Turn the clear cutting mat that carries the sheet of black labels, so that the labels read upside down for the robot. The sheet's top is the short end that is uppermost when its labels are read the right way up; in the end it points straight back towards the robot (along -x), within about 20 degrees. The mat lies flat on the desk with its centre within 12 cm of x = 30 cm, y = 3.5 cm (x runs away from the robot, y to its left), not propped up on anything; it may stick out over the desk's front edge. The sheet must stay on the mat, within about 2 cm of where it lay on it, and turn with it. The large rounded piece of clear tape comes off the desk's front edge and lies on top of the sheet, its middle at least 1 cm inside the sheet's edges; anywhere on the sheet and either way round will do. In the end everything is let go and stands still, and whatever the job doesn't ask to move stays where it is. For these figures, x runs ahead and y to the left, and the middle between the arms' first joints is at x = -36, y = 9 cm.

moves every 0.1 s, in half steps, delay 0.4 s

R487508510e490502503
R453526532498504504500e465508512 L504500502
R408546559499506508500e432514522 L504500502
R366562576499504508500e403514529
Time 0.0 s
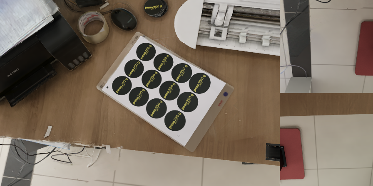C574 R565664254500600501599500486087e584633205 L336664261497600499600503491087e307635226

R340568579500500504500e387508533
R329564574504494500500e381500530
R340552561506490495500e388492525
R368536543507490491500e408488519
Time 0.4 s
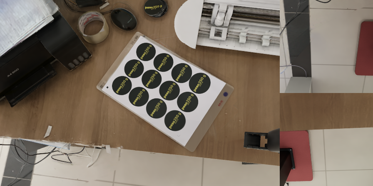C574 R549673264496600500599504483087e573634208 L336664261497600499600503491087e307635226

R416518526505494493500e443490511
R465506510e476494505
R494500501
hold
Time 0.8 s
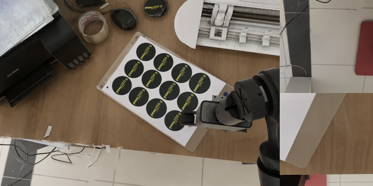C574 R518684277500600504599501488087e554634213 L336664261497600499600503491087e307635226

hold
hold
hold
R502502502500500500460 L500500500500500500460
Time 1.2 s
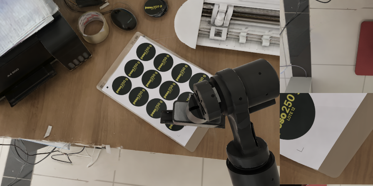C574 R513685278500600505599500490087e548633214 L336664261497600499600503491087e307635226

R502504500500500500460 L500500500500500500460
R502506500500500500460 L500500500500500500460e466480498
R500506502500500500460 L500500502500500500477e454472499
R500506500500500500461 L494500501
R500504500500500500475
R500504500500500500493 Le460472499
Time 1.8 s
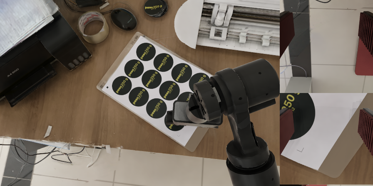C574 R513686278500600505599500490040e548633214 L337663261498600499600502491039e306634226

R500504500 Le449464498
R500506500 L496500498
R502506500
R502506500 Le468474498
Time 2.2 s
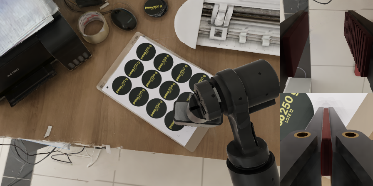C574 R513686279500600505599500490000e548633214 L337663262498600499600502490033e301631226

Le464470498
R500504500
R500504500
R500506500
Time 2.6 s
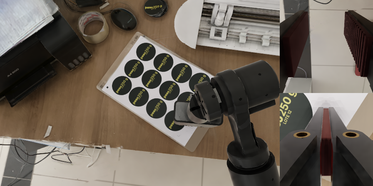C574 R513687279500600505599500489000e548634213 L336663262498600499600502490033e297628225

R500506500 Le476478499
R500506500 Le476478499
R500506500
R500506500
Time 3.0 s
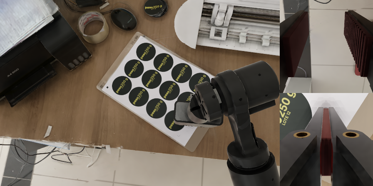C574 R513688279500600505599500489000e548634213 L336663261497600499599502490033e294626225

R500506500
R500500500
R500500500
R500500500
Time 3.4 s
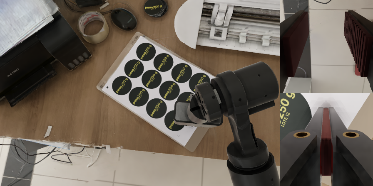C574 R513689279500600505599500489000e548634213 L336663261497600499599503490033e292624225

hold
hold
L504500502500502500500e500498502
L521504506500510498500e503498506
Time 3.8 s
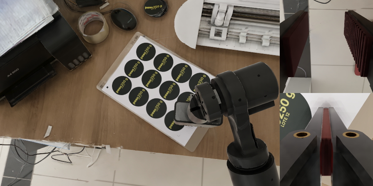C574 R513689279500600506599500489000e548634213 L336663261497600499599502490033e291623225

L542508511501522494500e505496509
L560510515503532490500e508494513
L576512515503540488500e510490517
L592514516503546488500e515486522
L603516516504550485500e517484526
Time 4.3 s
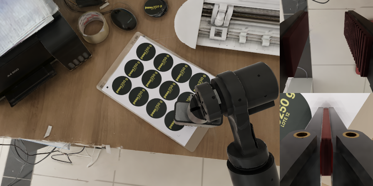C574 R513689279500600506599500489000e548634213 L340665262499600499598501482033e292622226

L612516513506554483500e519484526
L616516507508558483500e519482528
L617518505508560483500e521480528
L617518501508558483500e522480530
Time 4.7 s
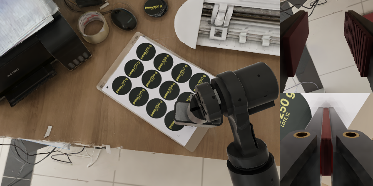C574 R513689279500600506599500489000e548634213 L359667265509600500586492450033e295620230

L615516499510556483500e521478528
L608516496512554483500e521478526
L598516495512550483500e519480524
L590514496512546484500e519480522
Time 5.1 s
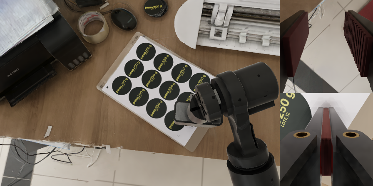C574 R513689279500600506599500489000e548634213 L384671266522597499555487417033e299616236

L580514497513542486500e521480522
L570512496511536487500e518482518
L558510497509530489500e514484515
L546508499509524491500e512486513
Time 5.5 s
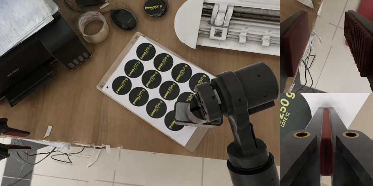C574 R513689279500600506599500489000e548634213 L405674265534594497517491402033e303612241

L532506500507518493500e507490507
L518504500504510496500e504494504
L506500501e502498502
hold
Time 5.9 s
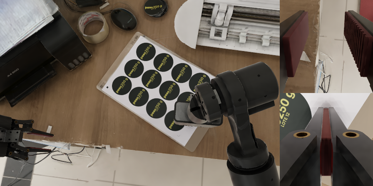C574 R513689279500600506599500489000e548634213 L418677264541591495493498400033e306609244

hold
hold
hold
L502512502
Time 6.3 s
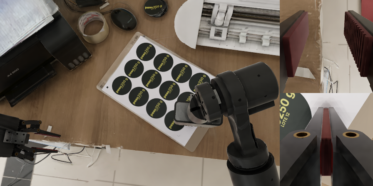C574 R513689279500600506599500489000e548634213 L420677264542591494488499401033e307609244

L504524504
L506530503
L506530501502500502500
L502518500
L502518500500500500493
L504526500500500500493
L504526500500500500495
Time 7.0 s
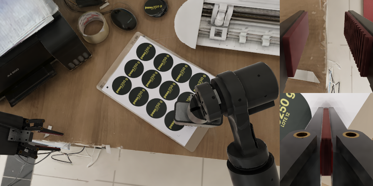C574 R513689279500600506599500489000e548634213 L421681266542591496488501401033e307610244

L502514498500500500473
L500504498500500500473
L500500500500500500484
hold
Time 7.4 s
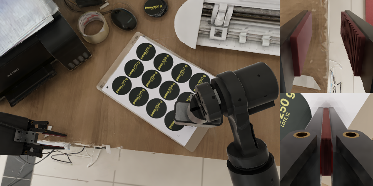C574 R513689279500600506599500489000e548634213 L422686266542591496488501401026e308611244

hold
hold
hold
hold
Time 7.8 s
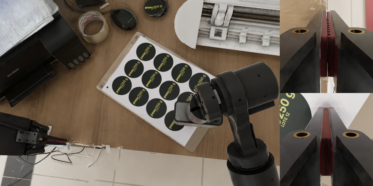C574 R513689279500600506599500489000e548634213 L422686266542591496488501401000e308612243

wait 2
L500494500
L500488500
L502470502
L504454504
L516432512
L525420521
L518448516
L507482505
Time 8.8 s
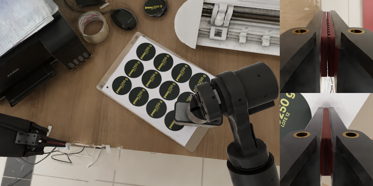C574 R513689279500600506599500489000e548634213 L422682265541591495488500401000e309610245

hold
hold
hold
L509500509500496500500e508502503
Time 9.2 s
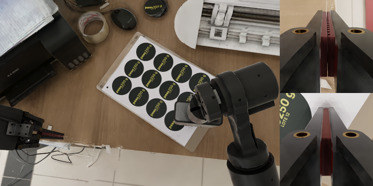C574 R513689279500600506599500489000e548634213 L426670269543590496488502401000e313606248

L534502536500486498500e531510506
L566502567500472496500e562518511
L595502590499462494500e590524514
L614504600499456492500e612524511
L626508598499452494500e629522505
L627510588500452496500e640516496
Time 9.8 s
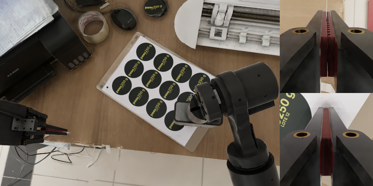C574 R513689279500600506599500489000e548634213 L431672275543590500500500400000e320608249

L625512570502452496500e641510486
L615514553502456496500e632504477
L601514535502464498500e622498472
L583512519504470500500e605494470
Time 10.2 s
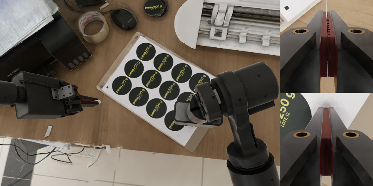C574 R513689279500600506599500489000e548634213 L454675297543589515536499407000e343612250

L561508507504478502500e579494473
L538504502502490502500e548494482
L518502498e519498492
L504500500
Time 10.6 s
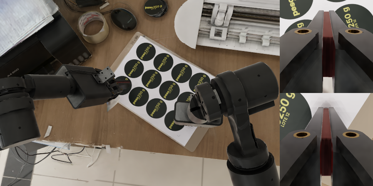C574 R513689279500600506599500489000e548634213 L473678306538588529562499422000e366613246

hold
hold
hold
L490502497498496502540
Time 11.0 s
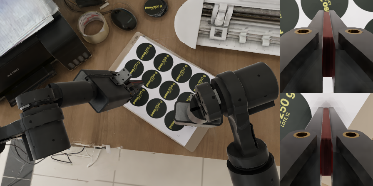C574 R513689279500600506599500489000e548634213 L479678306536588531565500424000e374612243

L479506492494492505540
L473508491493490507540
L473510491493490507523
L473508491493492507509
L485504494496496502500
L485504496496494502500
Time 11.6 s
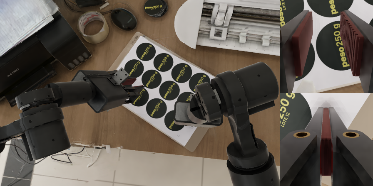C574 R513689279500600506599500489000e548634213 L475680305532590530569500428040e374612243

L477506493494492505500e497488508
L475506493495492507500e497486508
L475506497495492507500
L481504494494494505500
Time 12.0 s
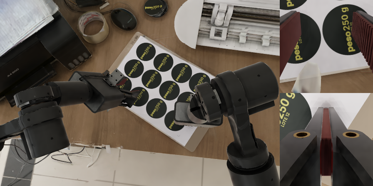C574 R513689279500600506599500489000e548634213 L471680304528592529573499431047e374611244

L483506494494494503500
L487504495496496502500
L487504495498496502500
L487504495496496502500
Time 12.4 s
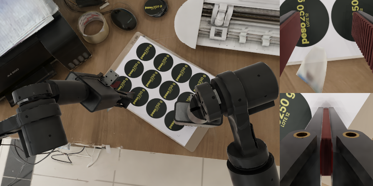C574 R513689279500600506599500489000e548634213 L466682302523594526576499436047e374609244

L488504497496496504500
L490502497
L492502497498498502500e497490506
L492504497496496502500e497490506
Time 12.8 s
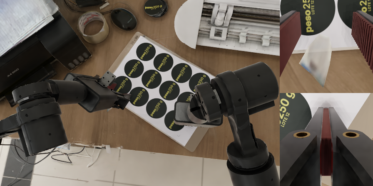C574 R513689279500600506599500489000e548634213 L464683301520595524578499438047e374609245

L490502499
L492500499
L492502499498498502500
L496500498
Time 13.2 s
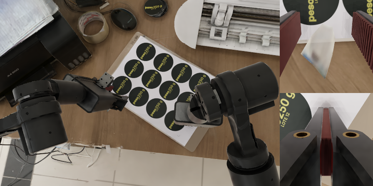C574 R513689279500600506599500489000e548634213 L462684300518596522580499440047e374608245

L496502498498498500500
L496502498
L496502498498498502500
L496500498
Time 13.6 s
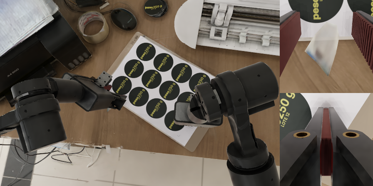C574 R513689279500600506599500489000e548634213 L460684301516596522581500441047e374608245

L494502499500498500500
L496502498500498500500
L498500496498498502500e500490504
L494500499e498488504
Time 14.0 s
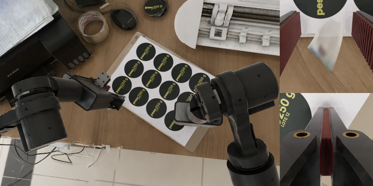C574 R513689279500600506599500489000e548634213 L459684300515597521582500442047e374607245

L494500501
L494502501498498500500
hold
hold
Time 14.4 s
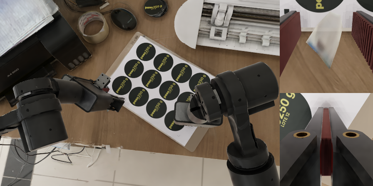C574 R513689279500600506599500489000e548634213 L458684299514597520582500443047e374607246

hold
hold
hold
L500502498
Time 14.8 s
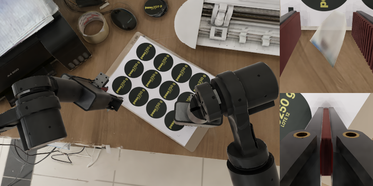C574 R513689279500600506599500489000e548634213 L458685299514597520583499444047e374606246

L498502496
L498504498
L498504498
L498504496
L498504496
L498504498
L498504498
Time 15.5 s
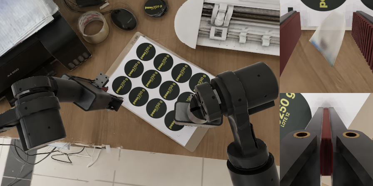C574 R513689279500600506599500489000e548634213 L458685299514597520583499444047e373607246

L498504496
L500504498
L500504498
L498506498
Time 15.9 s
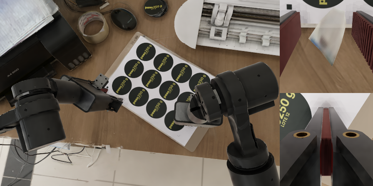C574 R513689279500600506599500489000e548634213 L457685298514597520583499444047e373607246

L498506498
L498504498
L498504498
L500504498
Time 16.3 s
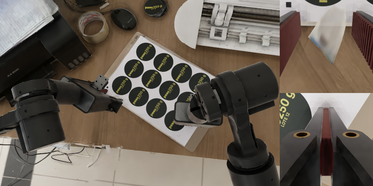C574 R513689279500600506599500489000e548634213 L457686298514597520583499444047e372608246

L500506498
L498506498
L498504498
L500504498
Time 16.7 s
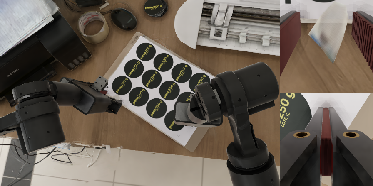C574 R513689279500600506599500489000e548634213 L457687297514597519583499444047e372608246

L500506500
L500506500
L500506500e500492504
Le500492504
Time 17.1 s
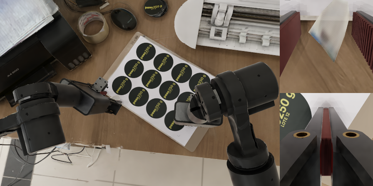C574 R513689279500600506599500489000e548634213 L456688297514597519583499444047e372609246

hold
hold
hold
hold
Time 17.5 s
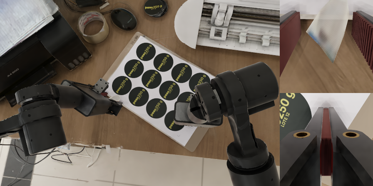C574 R513689279500600506599500489000e548634213 L456689297514597519583499444047e371609246

hold
L500498500500500500495
L500498500500500500495
L500498500500500500494
L500498498500500500494
L500498498500500500494
L500498500500500500494
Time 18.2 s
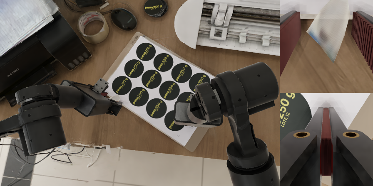C574 R513689279500600506599500489000e548634213 L456689297514597519583500444044e371609246

L500496500500500500494
L500496500500500500494
L500498498500500500494
L500498498500500500494
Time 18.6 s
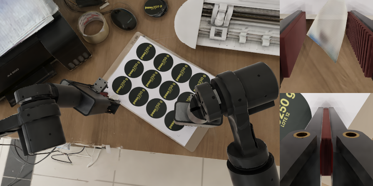C574 R513689279500600506599500489000e548634213 L456689297513597520583500444037e371608246

L500500500500500500495
L500500500500500500494
L500500500500500500494
L500500500500500500495
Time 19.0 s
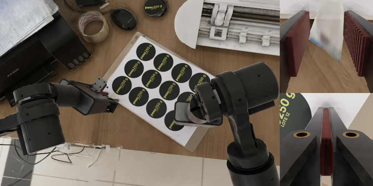C574 R513689279500600506599500489000e548634213 L456689297513597520583500444029e371608246

L500500500500500500495
L500500500500500500507
hold
hold
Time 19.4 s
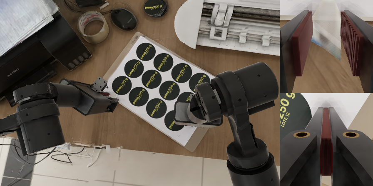C574 R513689279500600506599500489000e548634213 L456688297514597520583500444026e371608246

hold
hold
hold
hold
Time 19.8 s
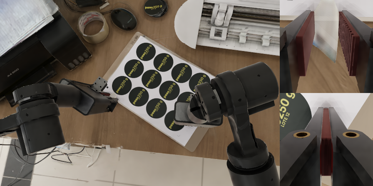C574 R513689279500600506599500489000e548634213 L456688298514597520583500444022e371608246

hold
L500504500
L500504500
L500504502
L497504494500506500500
L495502489500514500500
L490502485500516500500
L490502485500516500500
L490502485498514500500
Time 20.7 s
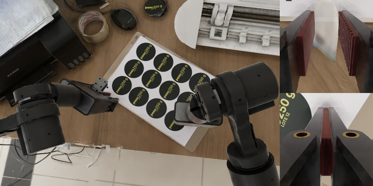C574 R513689279500600506599500489000e548634213 L456688297514597520582500443022e370609246

L491502489498510500500
L493502491500510500500
L493502489500510500500
L491502491500510500500
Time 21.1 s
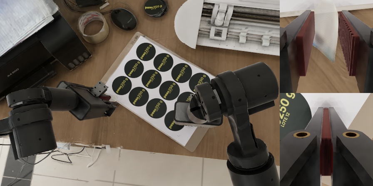C574 R513689279500600506599500489000e548634213 L456688294517597518574499433022e366610247

L493502491500510500500
L493502493500508500500
L495500493500506500500
L495502493498506500500
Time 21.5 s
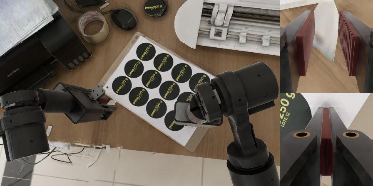C574 R513689279500600506599500489000e548634213 L455688292519597517569499428022e364611248

L495502494498506500500
L495500494500506500500
L495502494
L496502496500504502500
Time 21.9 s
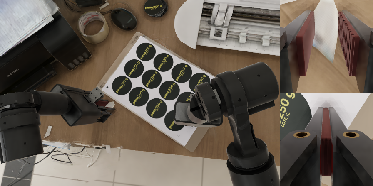C574 R513689279500600506599500489000e548634213 L454688291520597516565499424022e361612248

L496502496500506502500
L495500494
L495500494500504500500
L495502494500506500500
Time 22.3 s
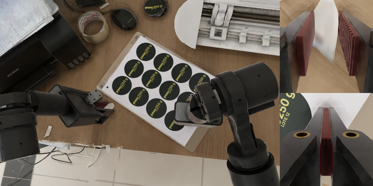C574 R513689279500600506599500489000e548634213 L453688290520597515562499421022e360612248

L495502494
L495502494498504500500
L498502496498506500500
L498500496
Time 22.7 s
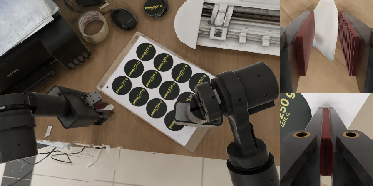C574 R513689279500600506599500489000e548634213 L452688289521597515559500419022e359612248

L498500496
hold
hold
hold
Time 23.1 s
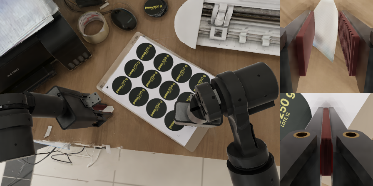C574 R513689279500600506599500489000e548634213 L452688288521597513556499417022e359612248

L500500500
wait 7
L500492500
L500484500
L500486502500486500540
L500490504500470500540
L503496506500466500531
L502500504500468502512
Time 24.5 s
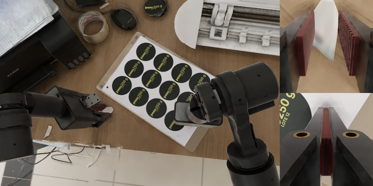C574 R513689279500600506599500489000e548634213 L451688288520597513556499417022e359612248

L504502502500468502500
L504502504498468500500
L502502504498468500500
L502502504500466502500
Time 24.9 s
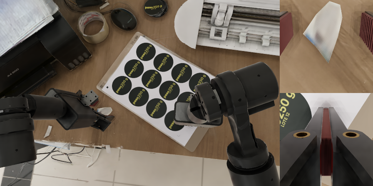C574 R513689279500600506599500489000e548634213 L451687289516597517575499434062e361612248

L502502502500466502500
L502502504500468500500
L502500502500482500500
L502500502500482502500
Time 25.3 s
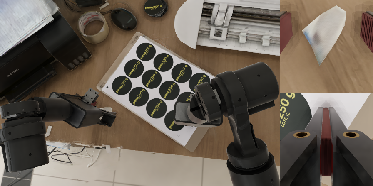C574 R513689279500600506599500489000e548634213 L451688289511598519590499455062e366612246

L502502504498470500500
L504502504498466500500
L502502504500466502500
L504500502500482502500
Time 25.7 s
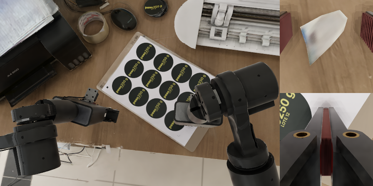C574 R513689279500600506599500489000e548634213 L451688290507598520596499473062e371611245

hold
hold
hold
hold
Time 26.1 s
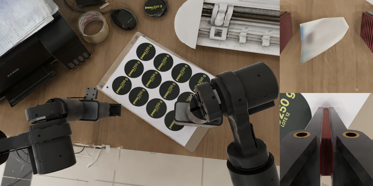C574 R513689279500600506599500489000e548634213 L451689290501598520600500495062e376610243

L498502502
L498502502
L498504502
L496504502
L498504502
L498504502
Le489496507
L498504500e489496507
L498504502
L500504502
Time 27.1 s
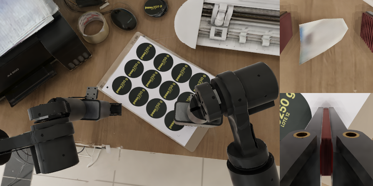C574 R513689279500600506599500489000e548634213 L451689291501598520600500495062e376609243

L500504500
L500504500
L500506500
L500506500
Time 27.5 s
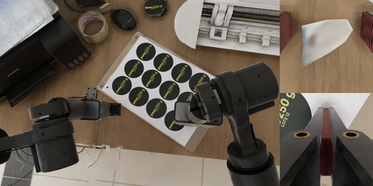C574 R513689279500600506599500489000e548634213 L450690291501598520600500494062e376609244

L500504500e491498505
L500500500
L500500500
L500500498
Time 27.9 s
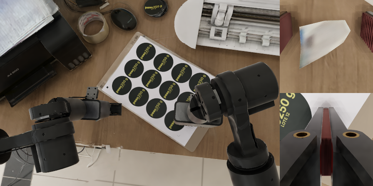C574 R513689279500600506599500489000e548634213 L451690291501598520600500494062e376609244

L500498500
hold
L500496500500500500492
L500496498500500500492
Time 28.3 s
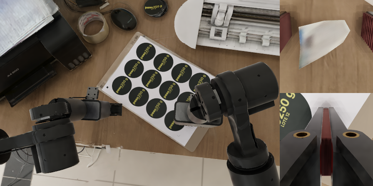C574 R513689279500600506599500489000e548634213 L451690291501598521600500494063e375608244

L500494498500500500486
L500496498500500500492
L500496500500500500487
L500496500500500500492
L500496500500500498487
L500496500500500500492
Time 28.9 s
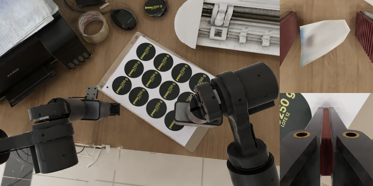C574 R513689279500600506599500489000e548634213 L451690291501598521600500494048e375608244

L498498500500500500487
L502498498500500500492
L500496500500500500488e499488506
L500498500500500500492e497488506
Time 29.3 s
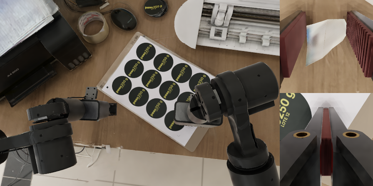C574 R513689279500600506599500489000e548634213 L450689291501598521600500494032e375608245

L500498500500500500488
L500498500500500500493
L500498500500500500487
L500498500500500500491
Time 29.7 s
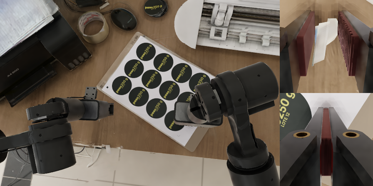C574 R513689279500600506599500489000e548634213 L450689291501598520600500494016e375607245

L500500500500500500493
L500500500500500500493
L500500500500500500493
hold
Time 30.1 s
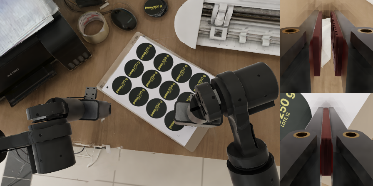C574 R513689279500600506599500489000e548634213 L450689291501598520600500494008e374607245

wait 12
L500490500
L500480500
L517470510504514498493
L535462520509530495493
L534472518509528495493
L528486515508522497493
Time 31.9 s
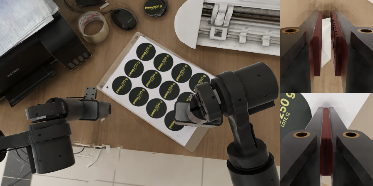C574 R513689279500600506599500489000e548634213 L450688291501598520600500494008e374606246

L526492513508520497493
L517494510506514497493
L517496510506516497493
L524496513506520497493
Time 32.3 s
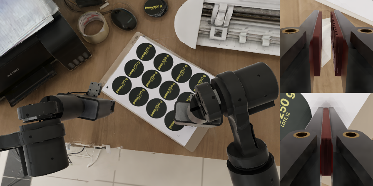C574 R513689279500600506599500489000e548634213 L457682294508597525597498475008e373604247

L526496515506520495493
L517498510504514498493
L515498510506514497493
L521500512506518497493
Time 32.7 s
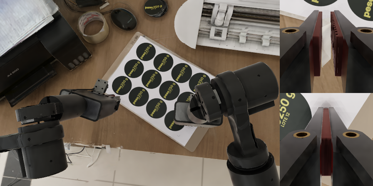C574 R513689279500600506599500489000e548634213 L462680296514595528592497462008e373604247

L519502512506518497493
L517500510506514497493
L515500510504514498493
L515502508504514498493
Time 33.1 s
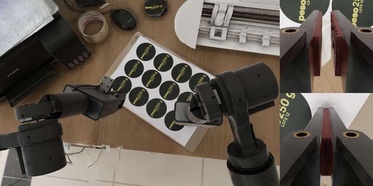C574 R513689279500600506599500489000e548634213 L466680299520593530587497450008e372604248

L515502506504512498493
L513502507504510498493
L513500507504508498493
L509502507502508500493
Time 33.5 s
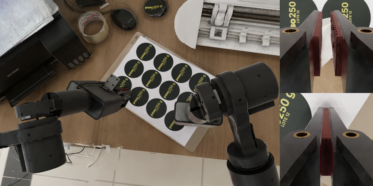C574 R513689279500600506599500489000e548634213 L470680301525592530581497441008e371604248

L507502505502508500493
L506502503502506500493
L507500505502506500493
L508500503502506498493
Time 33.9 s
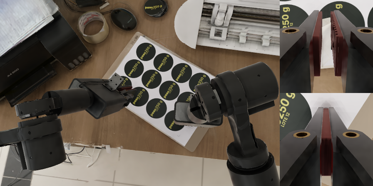C574 R513689279500600506599500489000e548634213 L472680302528591531576498435008e371605248

L506502503502506498493
L506500501
L504500504502504500493
L506500503
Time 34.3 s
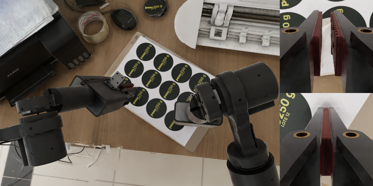C574 R513689279500600506599500489000e548634213 L474680303530590531573498432008e371605248

L504502502502504500493
L504502502
L504500504500504500493
L504500502500504500493
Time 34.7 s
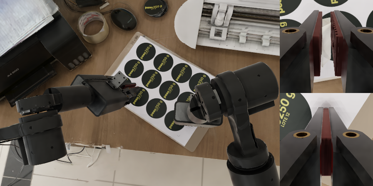C574 R513689279500600506599500489000e548634213 L475680304532590531571499430008e371605248

L504500502502504498493
L504500502
L504500502500504500493
L504502504500504500493
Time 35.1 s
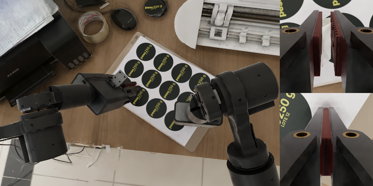C574 R513689279500600506599500489000e548634213 L475681304532590530569499428008e371605248

L504500504502504500493
hold
hold
hold
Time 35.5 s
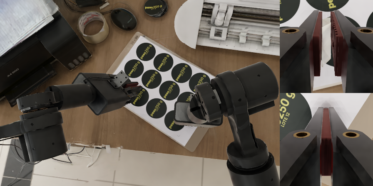C574 R513689279500600506599500489000e548634213 L476681305534589530567500426008e370605248

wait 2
L502512500
L502524500
L502522500
L500518500
L500508500500500498519
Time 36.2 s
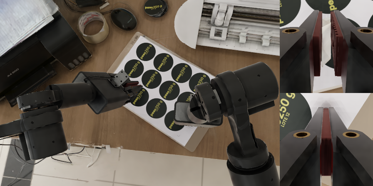C574 R513689279500600506599500489000e548634213 L477681305535589530566500425008e371605248

L500504500500500498519
L498502500500500500516
hold
hold
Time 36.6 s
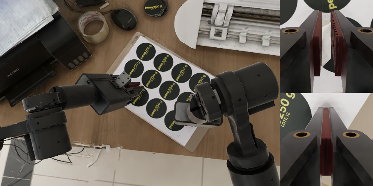C574 R513689279500600506599500489000e548634213 L477685305535589531566500425008e371607247

hold
hold
L500504500500500500522
L500506500500500500522
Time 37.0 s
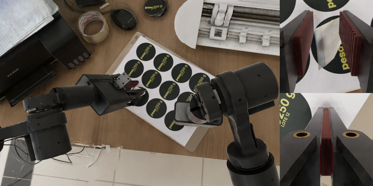C574 R513689279500600506599500489000e548634213 L477685305535589530566500425024e371607247

L500506500500500500530
L502506498500500500518
L500502500500500500511
L500498500
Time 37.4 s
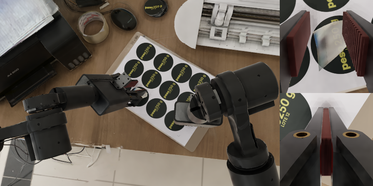C574 R513689279500600506599500489000e548634213 L477686305535589530566499425043e371607247

L500480500
L500464500
L495472511500500500478
L488484521502500498478
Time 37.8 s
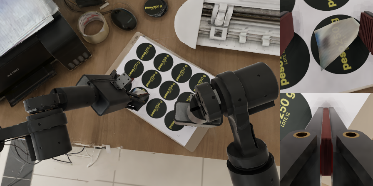C574 R513689279500600506599500489000e548634213 L477686305535589530566500425060e370607247

L487492526502500498485
L483494528
L485496526502498498500
L492496517
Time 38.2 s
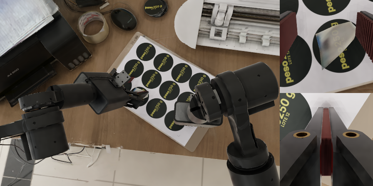C574 R513689279500600506599500489000e548634213 L476681307535588531566500425036e370605248

L492500517502500498476
L488504521502500498476
L485506526502500498484
L485504526
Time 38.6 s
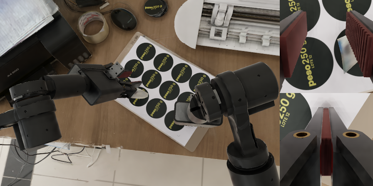C574 R513689279500600506599500489000e548634213 L473681312536588532566500425036e367605249

L485504526
L490504517
L492504515502500498488
L492504515502500498488
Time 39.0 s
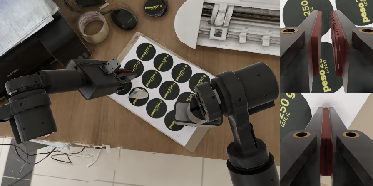C574 R513689279500600506599500489000e548634213 L471681316538587533566500425011e365606249

L488506517502500498495
L492504515
L492506515
L493504513
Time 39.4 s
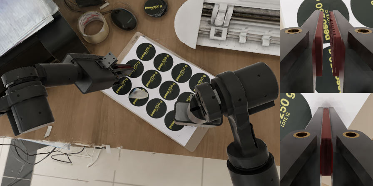C574 R513689279500600506599500489000e548634213 L469682319538586533566500425000e364606250

L493504511
L495504511502498498500
L495504509
L493504509
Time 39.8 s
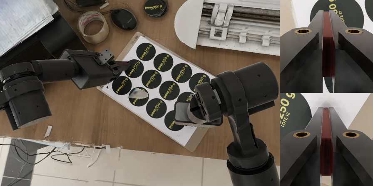C574 R513689279500600506599500489000e548634213 L468683322539586534566500425000e363606250

L497502506
L498504502
L500506500
L500506500
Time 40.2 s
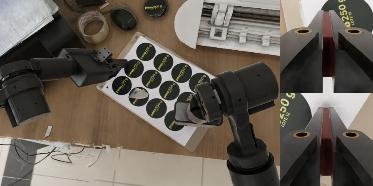C574 R513689279500600506599500489000e548634213 L467684324539585535566500425000e362607250

L500508500
L500506500
L498506500
L500506500
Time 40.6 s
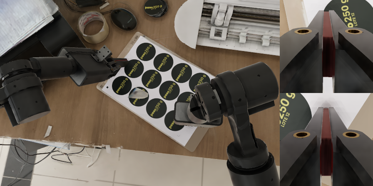C574 R513689279500600506599500489000e548634213 L466684325540585535566500425000e362607250

L500506500
L500504500
L500504500
L500504500
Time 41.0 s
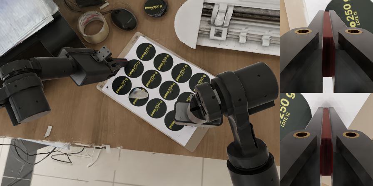C574 R513689279500600506599500489000e548634213 L466685325540585535567500425000e362607250

L500506500
L500506498
L500506498
L500506500
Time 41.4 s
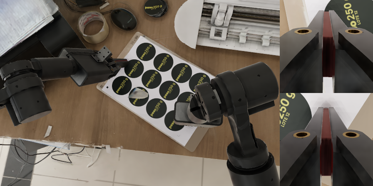C574 R513689279500600506599500489000e548634213 L466686325540585535567499425000e362608249

hold
hold
hold
hold
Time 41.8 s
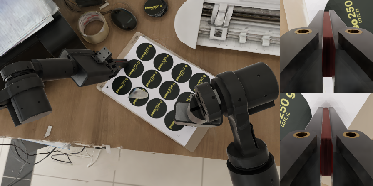C574 R513689279500600506599500489000e548634213 L466687325540585535567499425000e362608249

hold
R500498500 L500502500
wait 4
R510500499 L499500488498500502500
R520500500 L499500476496502504500
R524500499 L501500472496502504500
R520500498 L501502476496500504500
R518500498 L501504476496500504500
R520500500 L501502474494500505500
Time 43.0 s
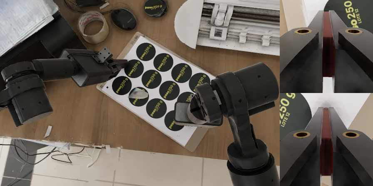C574 R514689279500600506599501490000e549635212 L466687324539585534566500425000e362608249

R522502499 L501500470494500505500
R518502500 L501500474
R516500500 L499502474496500504500
R516500500 L499502472495500507500
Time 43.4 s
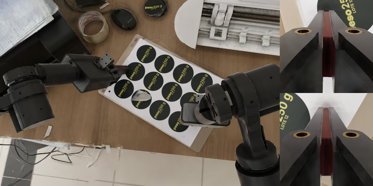C574 R518689279500600506599501490000e552635212 L467687319537587532566500425000e363608249

R518500500 L499502470495500507500
R514500500 L501502474496500504500
R512500501 L499502474496500504500
R512500501 L499502470495502507500
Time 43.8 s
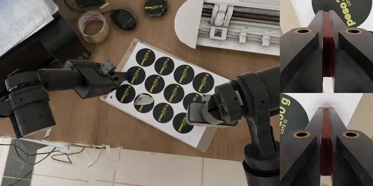C574 R521689279500600506599501490000e554635211 L467687313534590529566500425000e364607249

R514500502 L498502468493502507500
R512500503 L499502472494500505500
R510500501 L499502474496500504500
R510502501 L499502472495500507500
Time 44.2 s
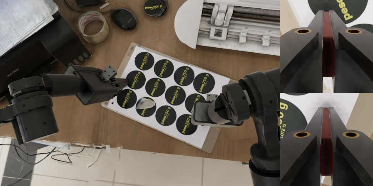C574 R524689279500600506599501490000e556635211 L466687308530592527566500425000e366607249

R512502503 L498502468495500507500
R510500503 L501500470494500505500
R508500503 L499502472494500505500
R508500503 L501502470496500504500
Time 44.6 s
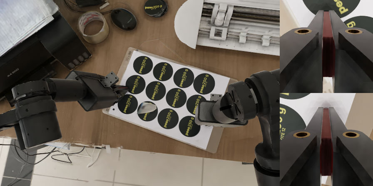C574 R526689279500600505599500490000e557635211 L466688302527593523566500425000e368606248

R507500505 L501502470496500504500
R507500505 L499502472
R507500505 L499502472496500504500
R506500503 L501502474
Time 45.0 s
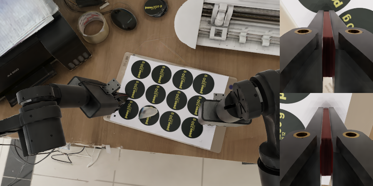C574 R527689279500600505599500490000e558635211 L466688297524595521566500425000e370605248

R504500504 L501500478496500502500
R504500504 L500502482
R502500504 L502502482498500502500
R503500506 L500502482
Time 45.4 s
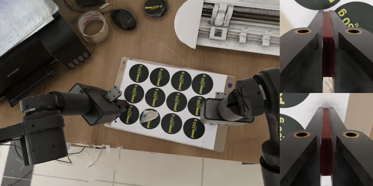C574 R528689280500600505599500490000e558635212 L466688292521596519566500425000e371605247

R502500504502500500500 L500502486498502502500
R502500504 L501502488
L501502488
R502500504 L501502488498500500500
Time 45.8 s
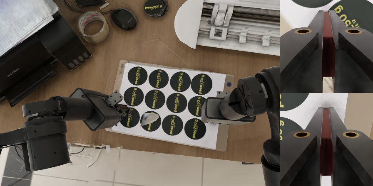C574 R529689280500600505599500490000e559635212 L466688288520596518566500425000e372605247

R502500504 L501502488
L501502490
R500500504 L501502488
R500498504 L499502490498500502500
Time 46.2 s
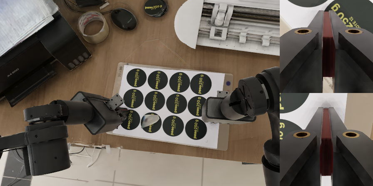C574 R529689280500600506599500490000e559635212 L467688287520597517566500424000e372605247

L499502490
L501500490
R502500502 L501500494
L499502494
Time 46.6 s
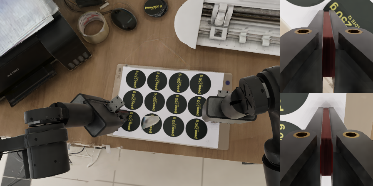C574 R530689281500600505599500490000e559635212 L467688285519597516566500425000e373605247

L499502494
R500500502 L499502492
L499500492
R500500502 L501500492498500502500
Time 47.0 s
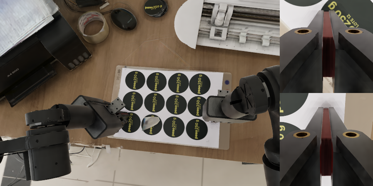C574 R530689281500600506599500490000e559634212 L467688284519597516566500425000e373605246

L501502494
R502500502 L501500494
L499500494
L500502496
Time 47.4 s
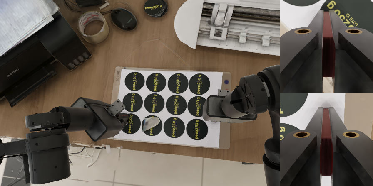C574 R530689281500600506599500490000e559634212 L467688282518597516566500424000e373606246

hold
hold
L500500498
L500500500
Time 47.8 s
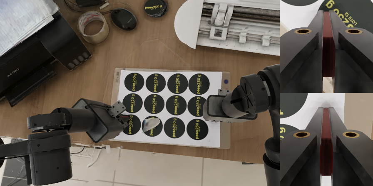C574 R530689281500600506599500490000e559634212 L467688282518597515566500424000e374605246

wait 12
R502500504 L503500488
R505500507 L505500477
R505500511 L507500471
R503500510 L507500473
R503500510 L507502473
R503500512 L509502475
R503500512 L509500473
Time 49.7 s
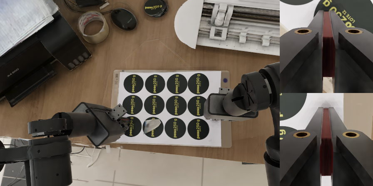C574 R531689283500600506599500490000e559634213 L468688278518597515566500425000e374606246

R503500510502500500500 L507500475
R501500510 L509500475
R501500510 L511500475
R501502510 L513500472
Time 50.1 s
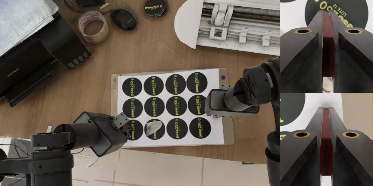C574 R531689285500600506599500490000e559632214 L469688273518597515566500425000e375607245

R501502510 L511500475
R499500510 L511500475
R499498510 L513500474e510490499
R499500510502500500500 L515500472e510488499
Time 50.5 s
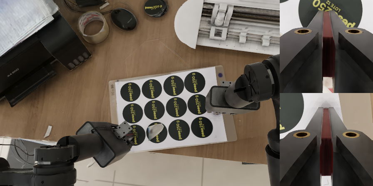C574 R532689287500600507599500489000e559632215 L471688268518597515566500425000e376607244

R499500510 L512500479
R497502510502500500500 L514500478
R497500512504500500500 L515500476
R497500512 L519500474
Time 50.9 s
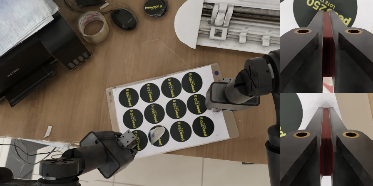C574 R532689289500600507599501489000e558631215 L473688263517597515566500425000e378607243

R497500510504500500500 L518500478
R497500510 L518500480e516484498
R495500513504500500500 L520500480e518480498
R495500513 L522498481
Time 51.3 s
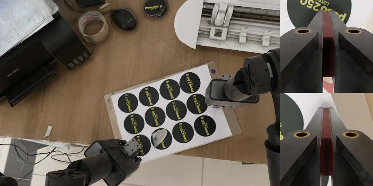C574 R532689292501600509599500489000e558630216 L477688258517597515566500424000e381606242

R495500511504500500500 L520498482
R495500513506500499500 L522498483
R496500515 L524500485
R496500515504500500500 L524500485
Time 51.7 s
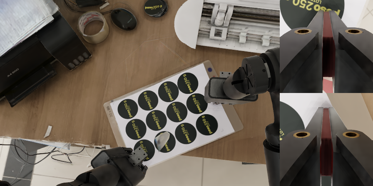C574 R531688295501599512599500489000e558630216 L480688254517597515565500424000e385604240

R496500515504500500500 L524498485e521476494
R497502508 L515500492e514474500
R497502506502500500500 L514498498
R497500510504500500500 L516498496502498498500
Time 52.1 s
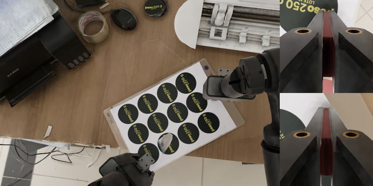C574 R531688298501599516599500489000e557630216 L485688250517597515565500424000e389602238

R497500510 L520498496
R497500508504500500500 L518500496
R497500508 L515500494e512480499
R497502506 L515500494502500498500e508478501
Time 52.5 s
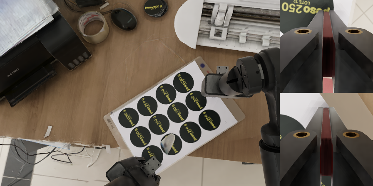C574 R530688300502598518599500490000e557630216 L488688249517597515566500425000e392599237

R496502504502500500500 L512498499
R497500506 L510498499
R496502504 L510498501
R498500504502502500500 L510498499502500498500
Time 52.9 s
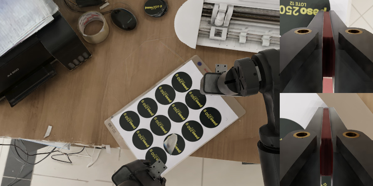C574 R530688302502598520599500490000e556630216 L491688247518597516566500425000e395597235

R498500504 L510500499e502484504
R496502504 L508500501e502480504
R496502504502500500500 L508498503502500498500
R496502504 L508498501
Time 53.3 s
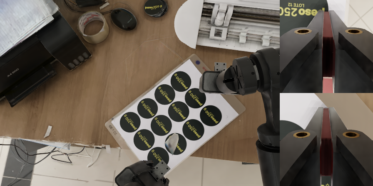C574 R529688303502598522599500489000e556630216 L493688247519597517566500425000e396596235

L506500501
R498502502 L506500501
L506498499e502482502
R498500502502500500500 L506498499502500498500e502480504
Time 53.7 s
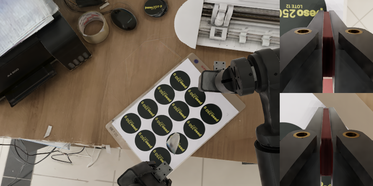C574 R529688305503597523599500489000e556630216 L495688247520596517566500425000e397593235

L506498501
R498502500 L504500502
R498502502 L504500502
R498500502 L506498499
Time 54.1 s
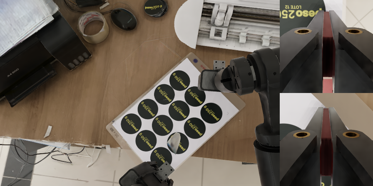C574 R529688305503597524599500489000e556630216 L496688247520596518566500425000e398592234

R498500502 L506498499502500498500
R498500502502500500500 L508500499e502484502
R498500502 L506500499e504480502
L502498504
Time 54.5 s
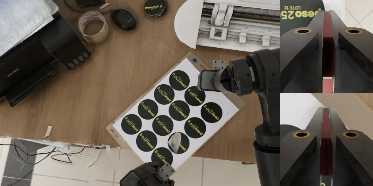C574 R529688306503597524599500489000e555630216 L496688247521596518566500425000e398591234

hold
hold
hold
L500500500
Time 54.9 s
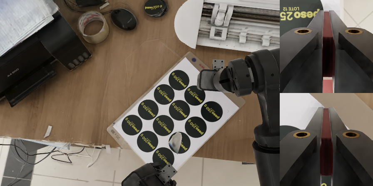C574 R529688306503597525599500489000e555630216 L497688247521596519566500425000e399589234

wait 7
L500480500
L500460500
L491472507
L484490520498500502500
L478500523
L478500521
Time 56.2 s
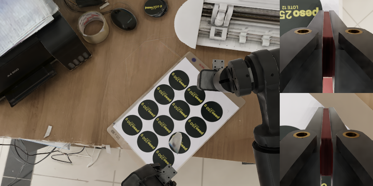C574 R529688306503597525599500489000e555630216 L497686246521596518566500425000e398588235

L480500520e487486514
L482500518498500502500e491484511
L484500518
L487498514
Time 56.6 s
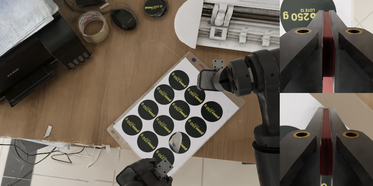C574 R529688306503597525599500489000e555630216 L494684250521596518566500425000e396586237

L487500514
L487500514498500502500
L489500511
L491498511
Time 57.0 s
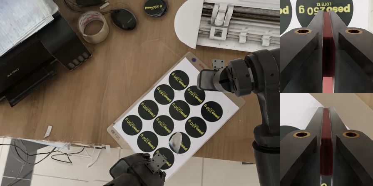C574 R529688306503597525599500489000e555630216 L491684253520597517566500425000e394585240

L491500509
L491500509
L494504505
L498506502
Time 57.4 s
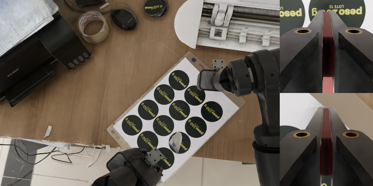C574 R529688306503597525599500489000e555630216 L489684255519597517566500425000e392584241

L500506500
L500506500e504492498
L500506500e504490498
L498506502
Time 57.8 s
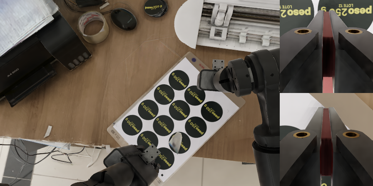C574 R529688306503597525599500489000e555630216 L487685256519597516566500425000e391584242

L500504502
L500504502
L500504500
L500504500
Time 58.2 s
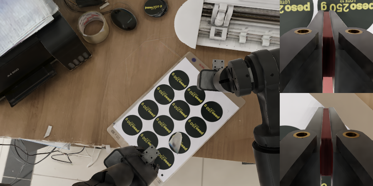C574 R529688306503597525599500489000e555630216 L487687255519597516566499425000e391584242

L500504500
L500502502
L500504502
L500504500
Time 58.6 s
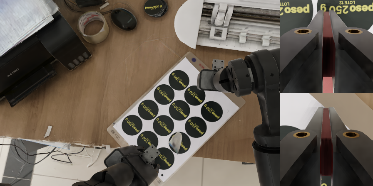C574 R529688306503597525599500489000e555630216 L487687256519597516566499425000e391584242

L500504500
L500504500
hold
hold
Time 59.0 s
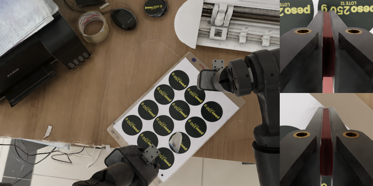C574 R529688306503597525599500489000e555630216 L487688256519597516566499425000e391585242

Le504490498
Le504490498
hold
hold
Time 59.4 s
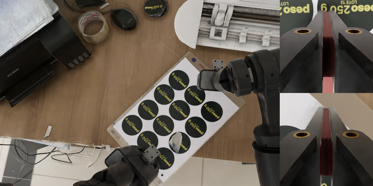C574 R529688306503597525599500489000e555630216 L487688256519597516566499425000e391585241

hold
L500502500
R500502500 L500502500
R493502511504500500500 L508502499
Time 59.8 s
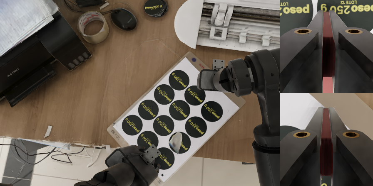C574 R529688306503597525599500489000e555631216 L488688256519597516566500425000e392584241

R484500520508500499500 L517500494502500498500
R480500522508500499500 L521500492
R484500518506500499500 L519500494502500498500
R482500516506500499500 L519500492504500498500
R478500517508500499500 L519500494
R476500519508500499500 L521500494502502498500
R482500516506500499500 L519500494502500496500
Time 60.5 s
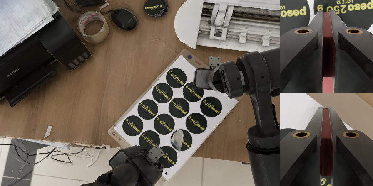C574 R526688311504595530599499489000e553631216 L491688256520596518566500425000e394584239

R480500514506500499500 L515502494
R475500513 L514500498502500498500
R471500513504498502500 L514502496504500498500
R477500511504498502500 L512500497e507488495
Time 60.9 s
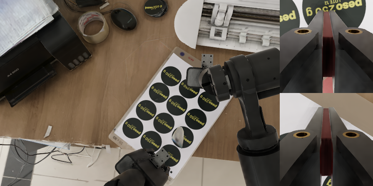C574 R522688314505594535599499489000e551631216 L495688255522596519567500425000e396584237

R477502509504500500500 L508502499e507488495
R475502511 L506502501
R471502511504500500500 L504502500500500498500
R475500509 L504500498
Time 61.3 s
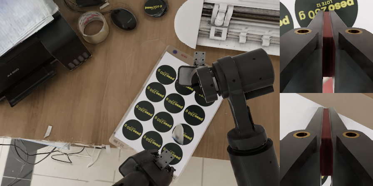C574 R518688317504592538599500489000e548631216 L497688255523595522567501425000e398584236

R474502505 L502500500
R473502507502500500500 L500502502
R471500509504500500500 L500502502
R475500507 L500502502
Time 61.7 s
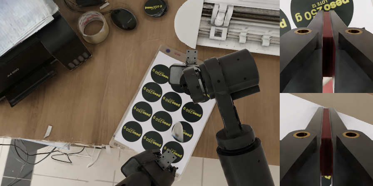C574 R513688319505591540599499489000e545630216 L498688255524595522566500425000e398583236

R475500507502498500500 L500500504502500500500
R473502509504500500500 L499500506
R471502509 L499502506
R477502507502500502500 L498502504
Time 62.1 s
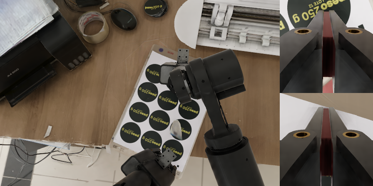C574 R508688321506590542599499489000e541629217 L498688256524595522567500426000e398583236

R477500509504498502500 L501502506500500498500e496488504
R475502511 L501502508e497488506
R475502509504500500500 L499500512502500498500
R477502509 L499500508
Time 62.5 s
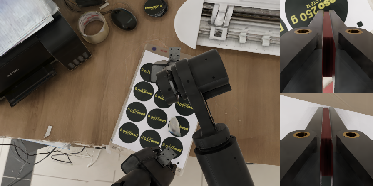C574 R503688323506589544599499489000e538628217 L498688257524594523567501426000e398583236

R479502506502500500500 L499502506
R481500506502500500500 L501502508502500498500
R483500506504500500500 L501502506
R483502506 L499502506
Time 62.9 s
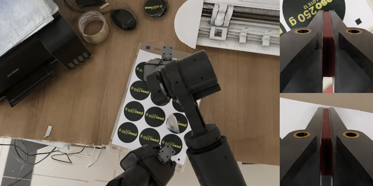C574 R499688326506588547599499489000e535627217 L499688259526594523566500425000e397582237

R484502504 L499502506
R486502504 L499500506
R490502503502500500500
R490500503 L500502502
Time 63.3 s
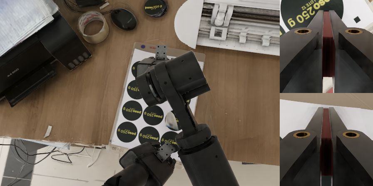C574 R495688327506587549599499489000e533626217 L499688261527593524567500425000e397582237

R490500503 L500502502
R492502503 L500502502502500500500
R492502501 L500502504
R492502501502500500500 L498502502
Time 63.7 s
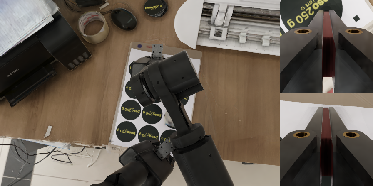C574 R493688328506586550599499489000e531626218 L499688262527593524567500425000e397582238

R492500501 L498500502
R494500501
R494502501 L500502500
R494502501 L500502502
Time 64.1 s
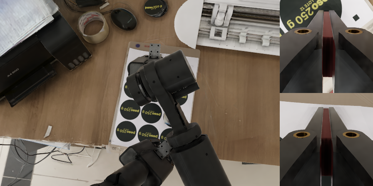C574 R492688329506586550599499489000e530625218 L499688263527593525567501425000e397582238

R494502501 Le498488502
R494502501 L500502502e498488504
R494500501 L500500504500500498500
R494500501502500502500
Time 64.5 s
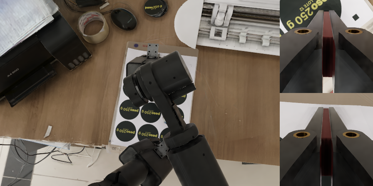C574 R491688329506586551599499489000e529625218 L499688263527593525567501426000e397582238

R494502501 L498500502
R494502501
R494502503 L500500502
R494502503 L500500502
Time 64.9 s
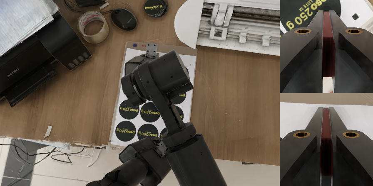C574 R490687329506586551599499489000e529624218 L499688263528593525566500425000e396581238

hold
hold
R500500498
hold
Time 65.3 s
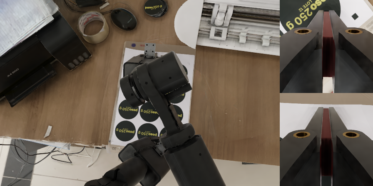C574 R489688330506585552599500489000e528624218 L499688264528593525567500425000e396581238

hold
hold
hold
hold
hold
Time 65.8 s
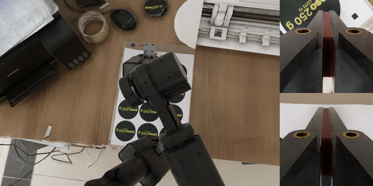C574 R488687330506585552599500489000e528624218 L499688264528593525567500426000e396580238

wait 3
R500474500 L500474500
R500450500 L500450500
R516428478 L466432502500500500540
R531416456 L434420506502500500540
R538416447 L419416511502500500540
R538418445 L417416510500500500540
R538416445502500500540 L417416510500500498540
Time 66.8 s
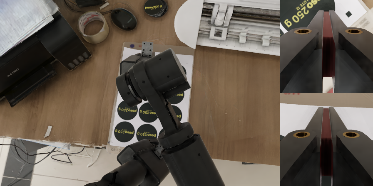C574 R488679327505586551599501489000e530624218 L496682262527593524566500425006e392576241

R538416447502500500540 L419416509502500498534e408462537
R538416447502500500540 L418418507502500500518e411468528
R538414445500500500540 L418418505500500500506
R536414446500500500540 L418418507
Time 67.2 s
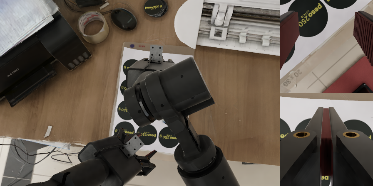C574 R495663315505586551599500489006e536626218 L479666263527593524566500425067e377565250

R536412448502500500536 L418416507
R523446471502500500520 L453450507
R507480495502500500508 L487482506
hold
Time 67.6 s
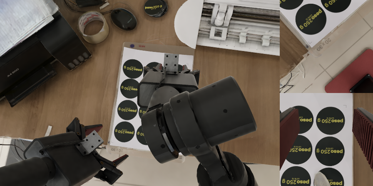C574 R503646303505586551599500489066e540625220 L462650263526593524566500425084e361558255

hold
hold
hold
hold
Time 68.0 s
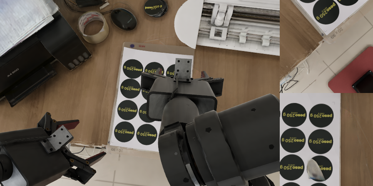C574 R506640299505586551599501489084e542622222 L456642264527593525567500425084e352554256

hold
hold
hold
hold
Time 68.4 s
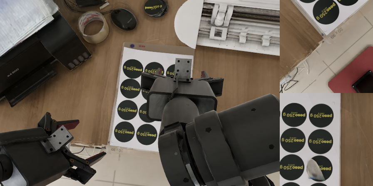C574 R506640299505586551599501489084e542622222 L456642264527593525567500425084e352554256

hold
hold
hold
hold
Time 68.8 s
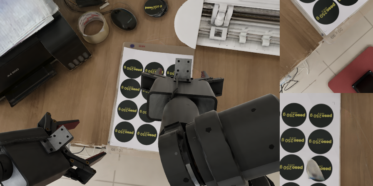C574 R506640299505586551599500489084e542622222 L456642264527593525567500425084e352554256

done
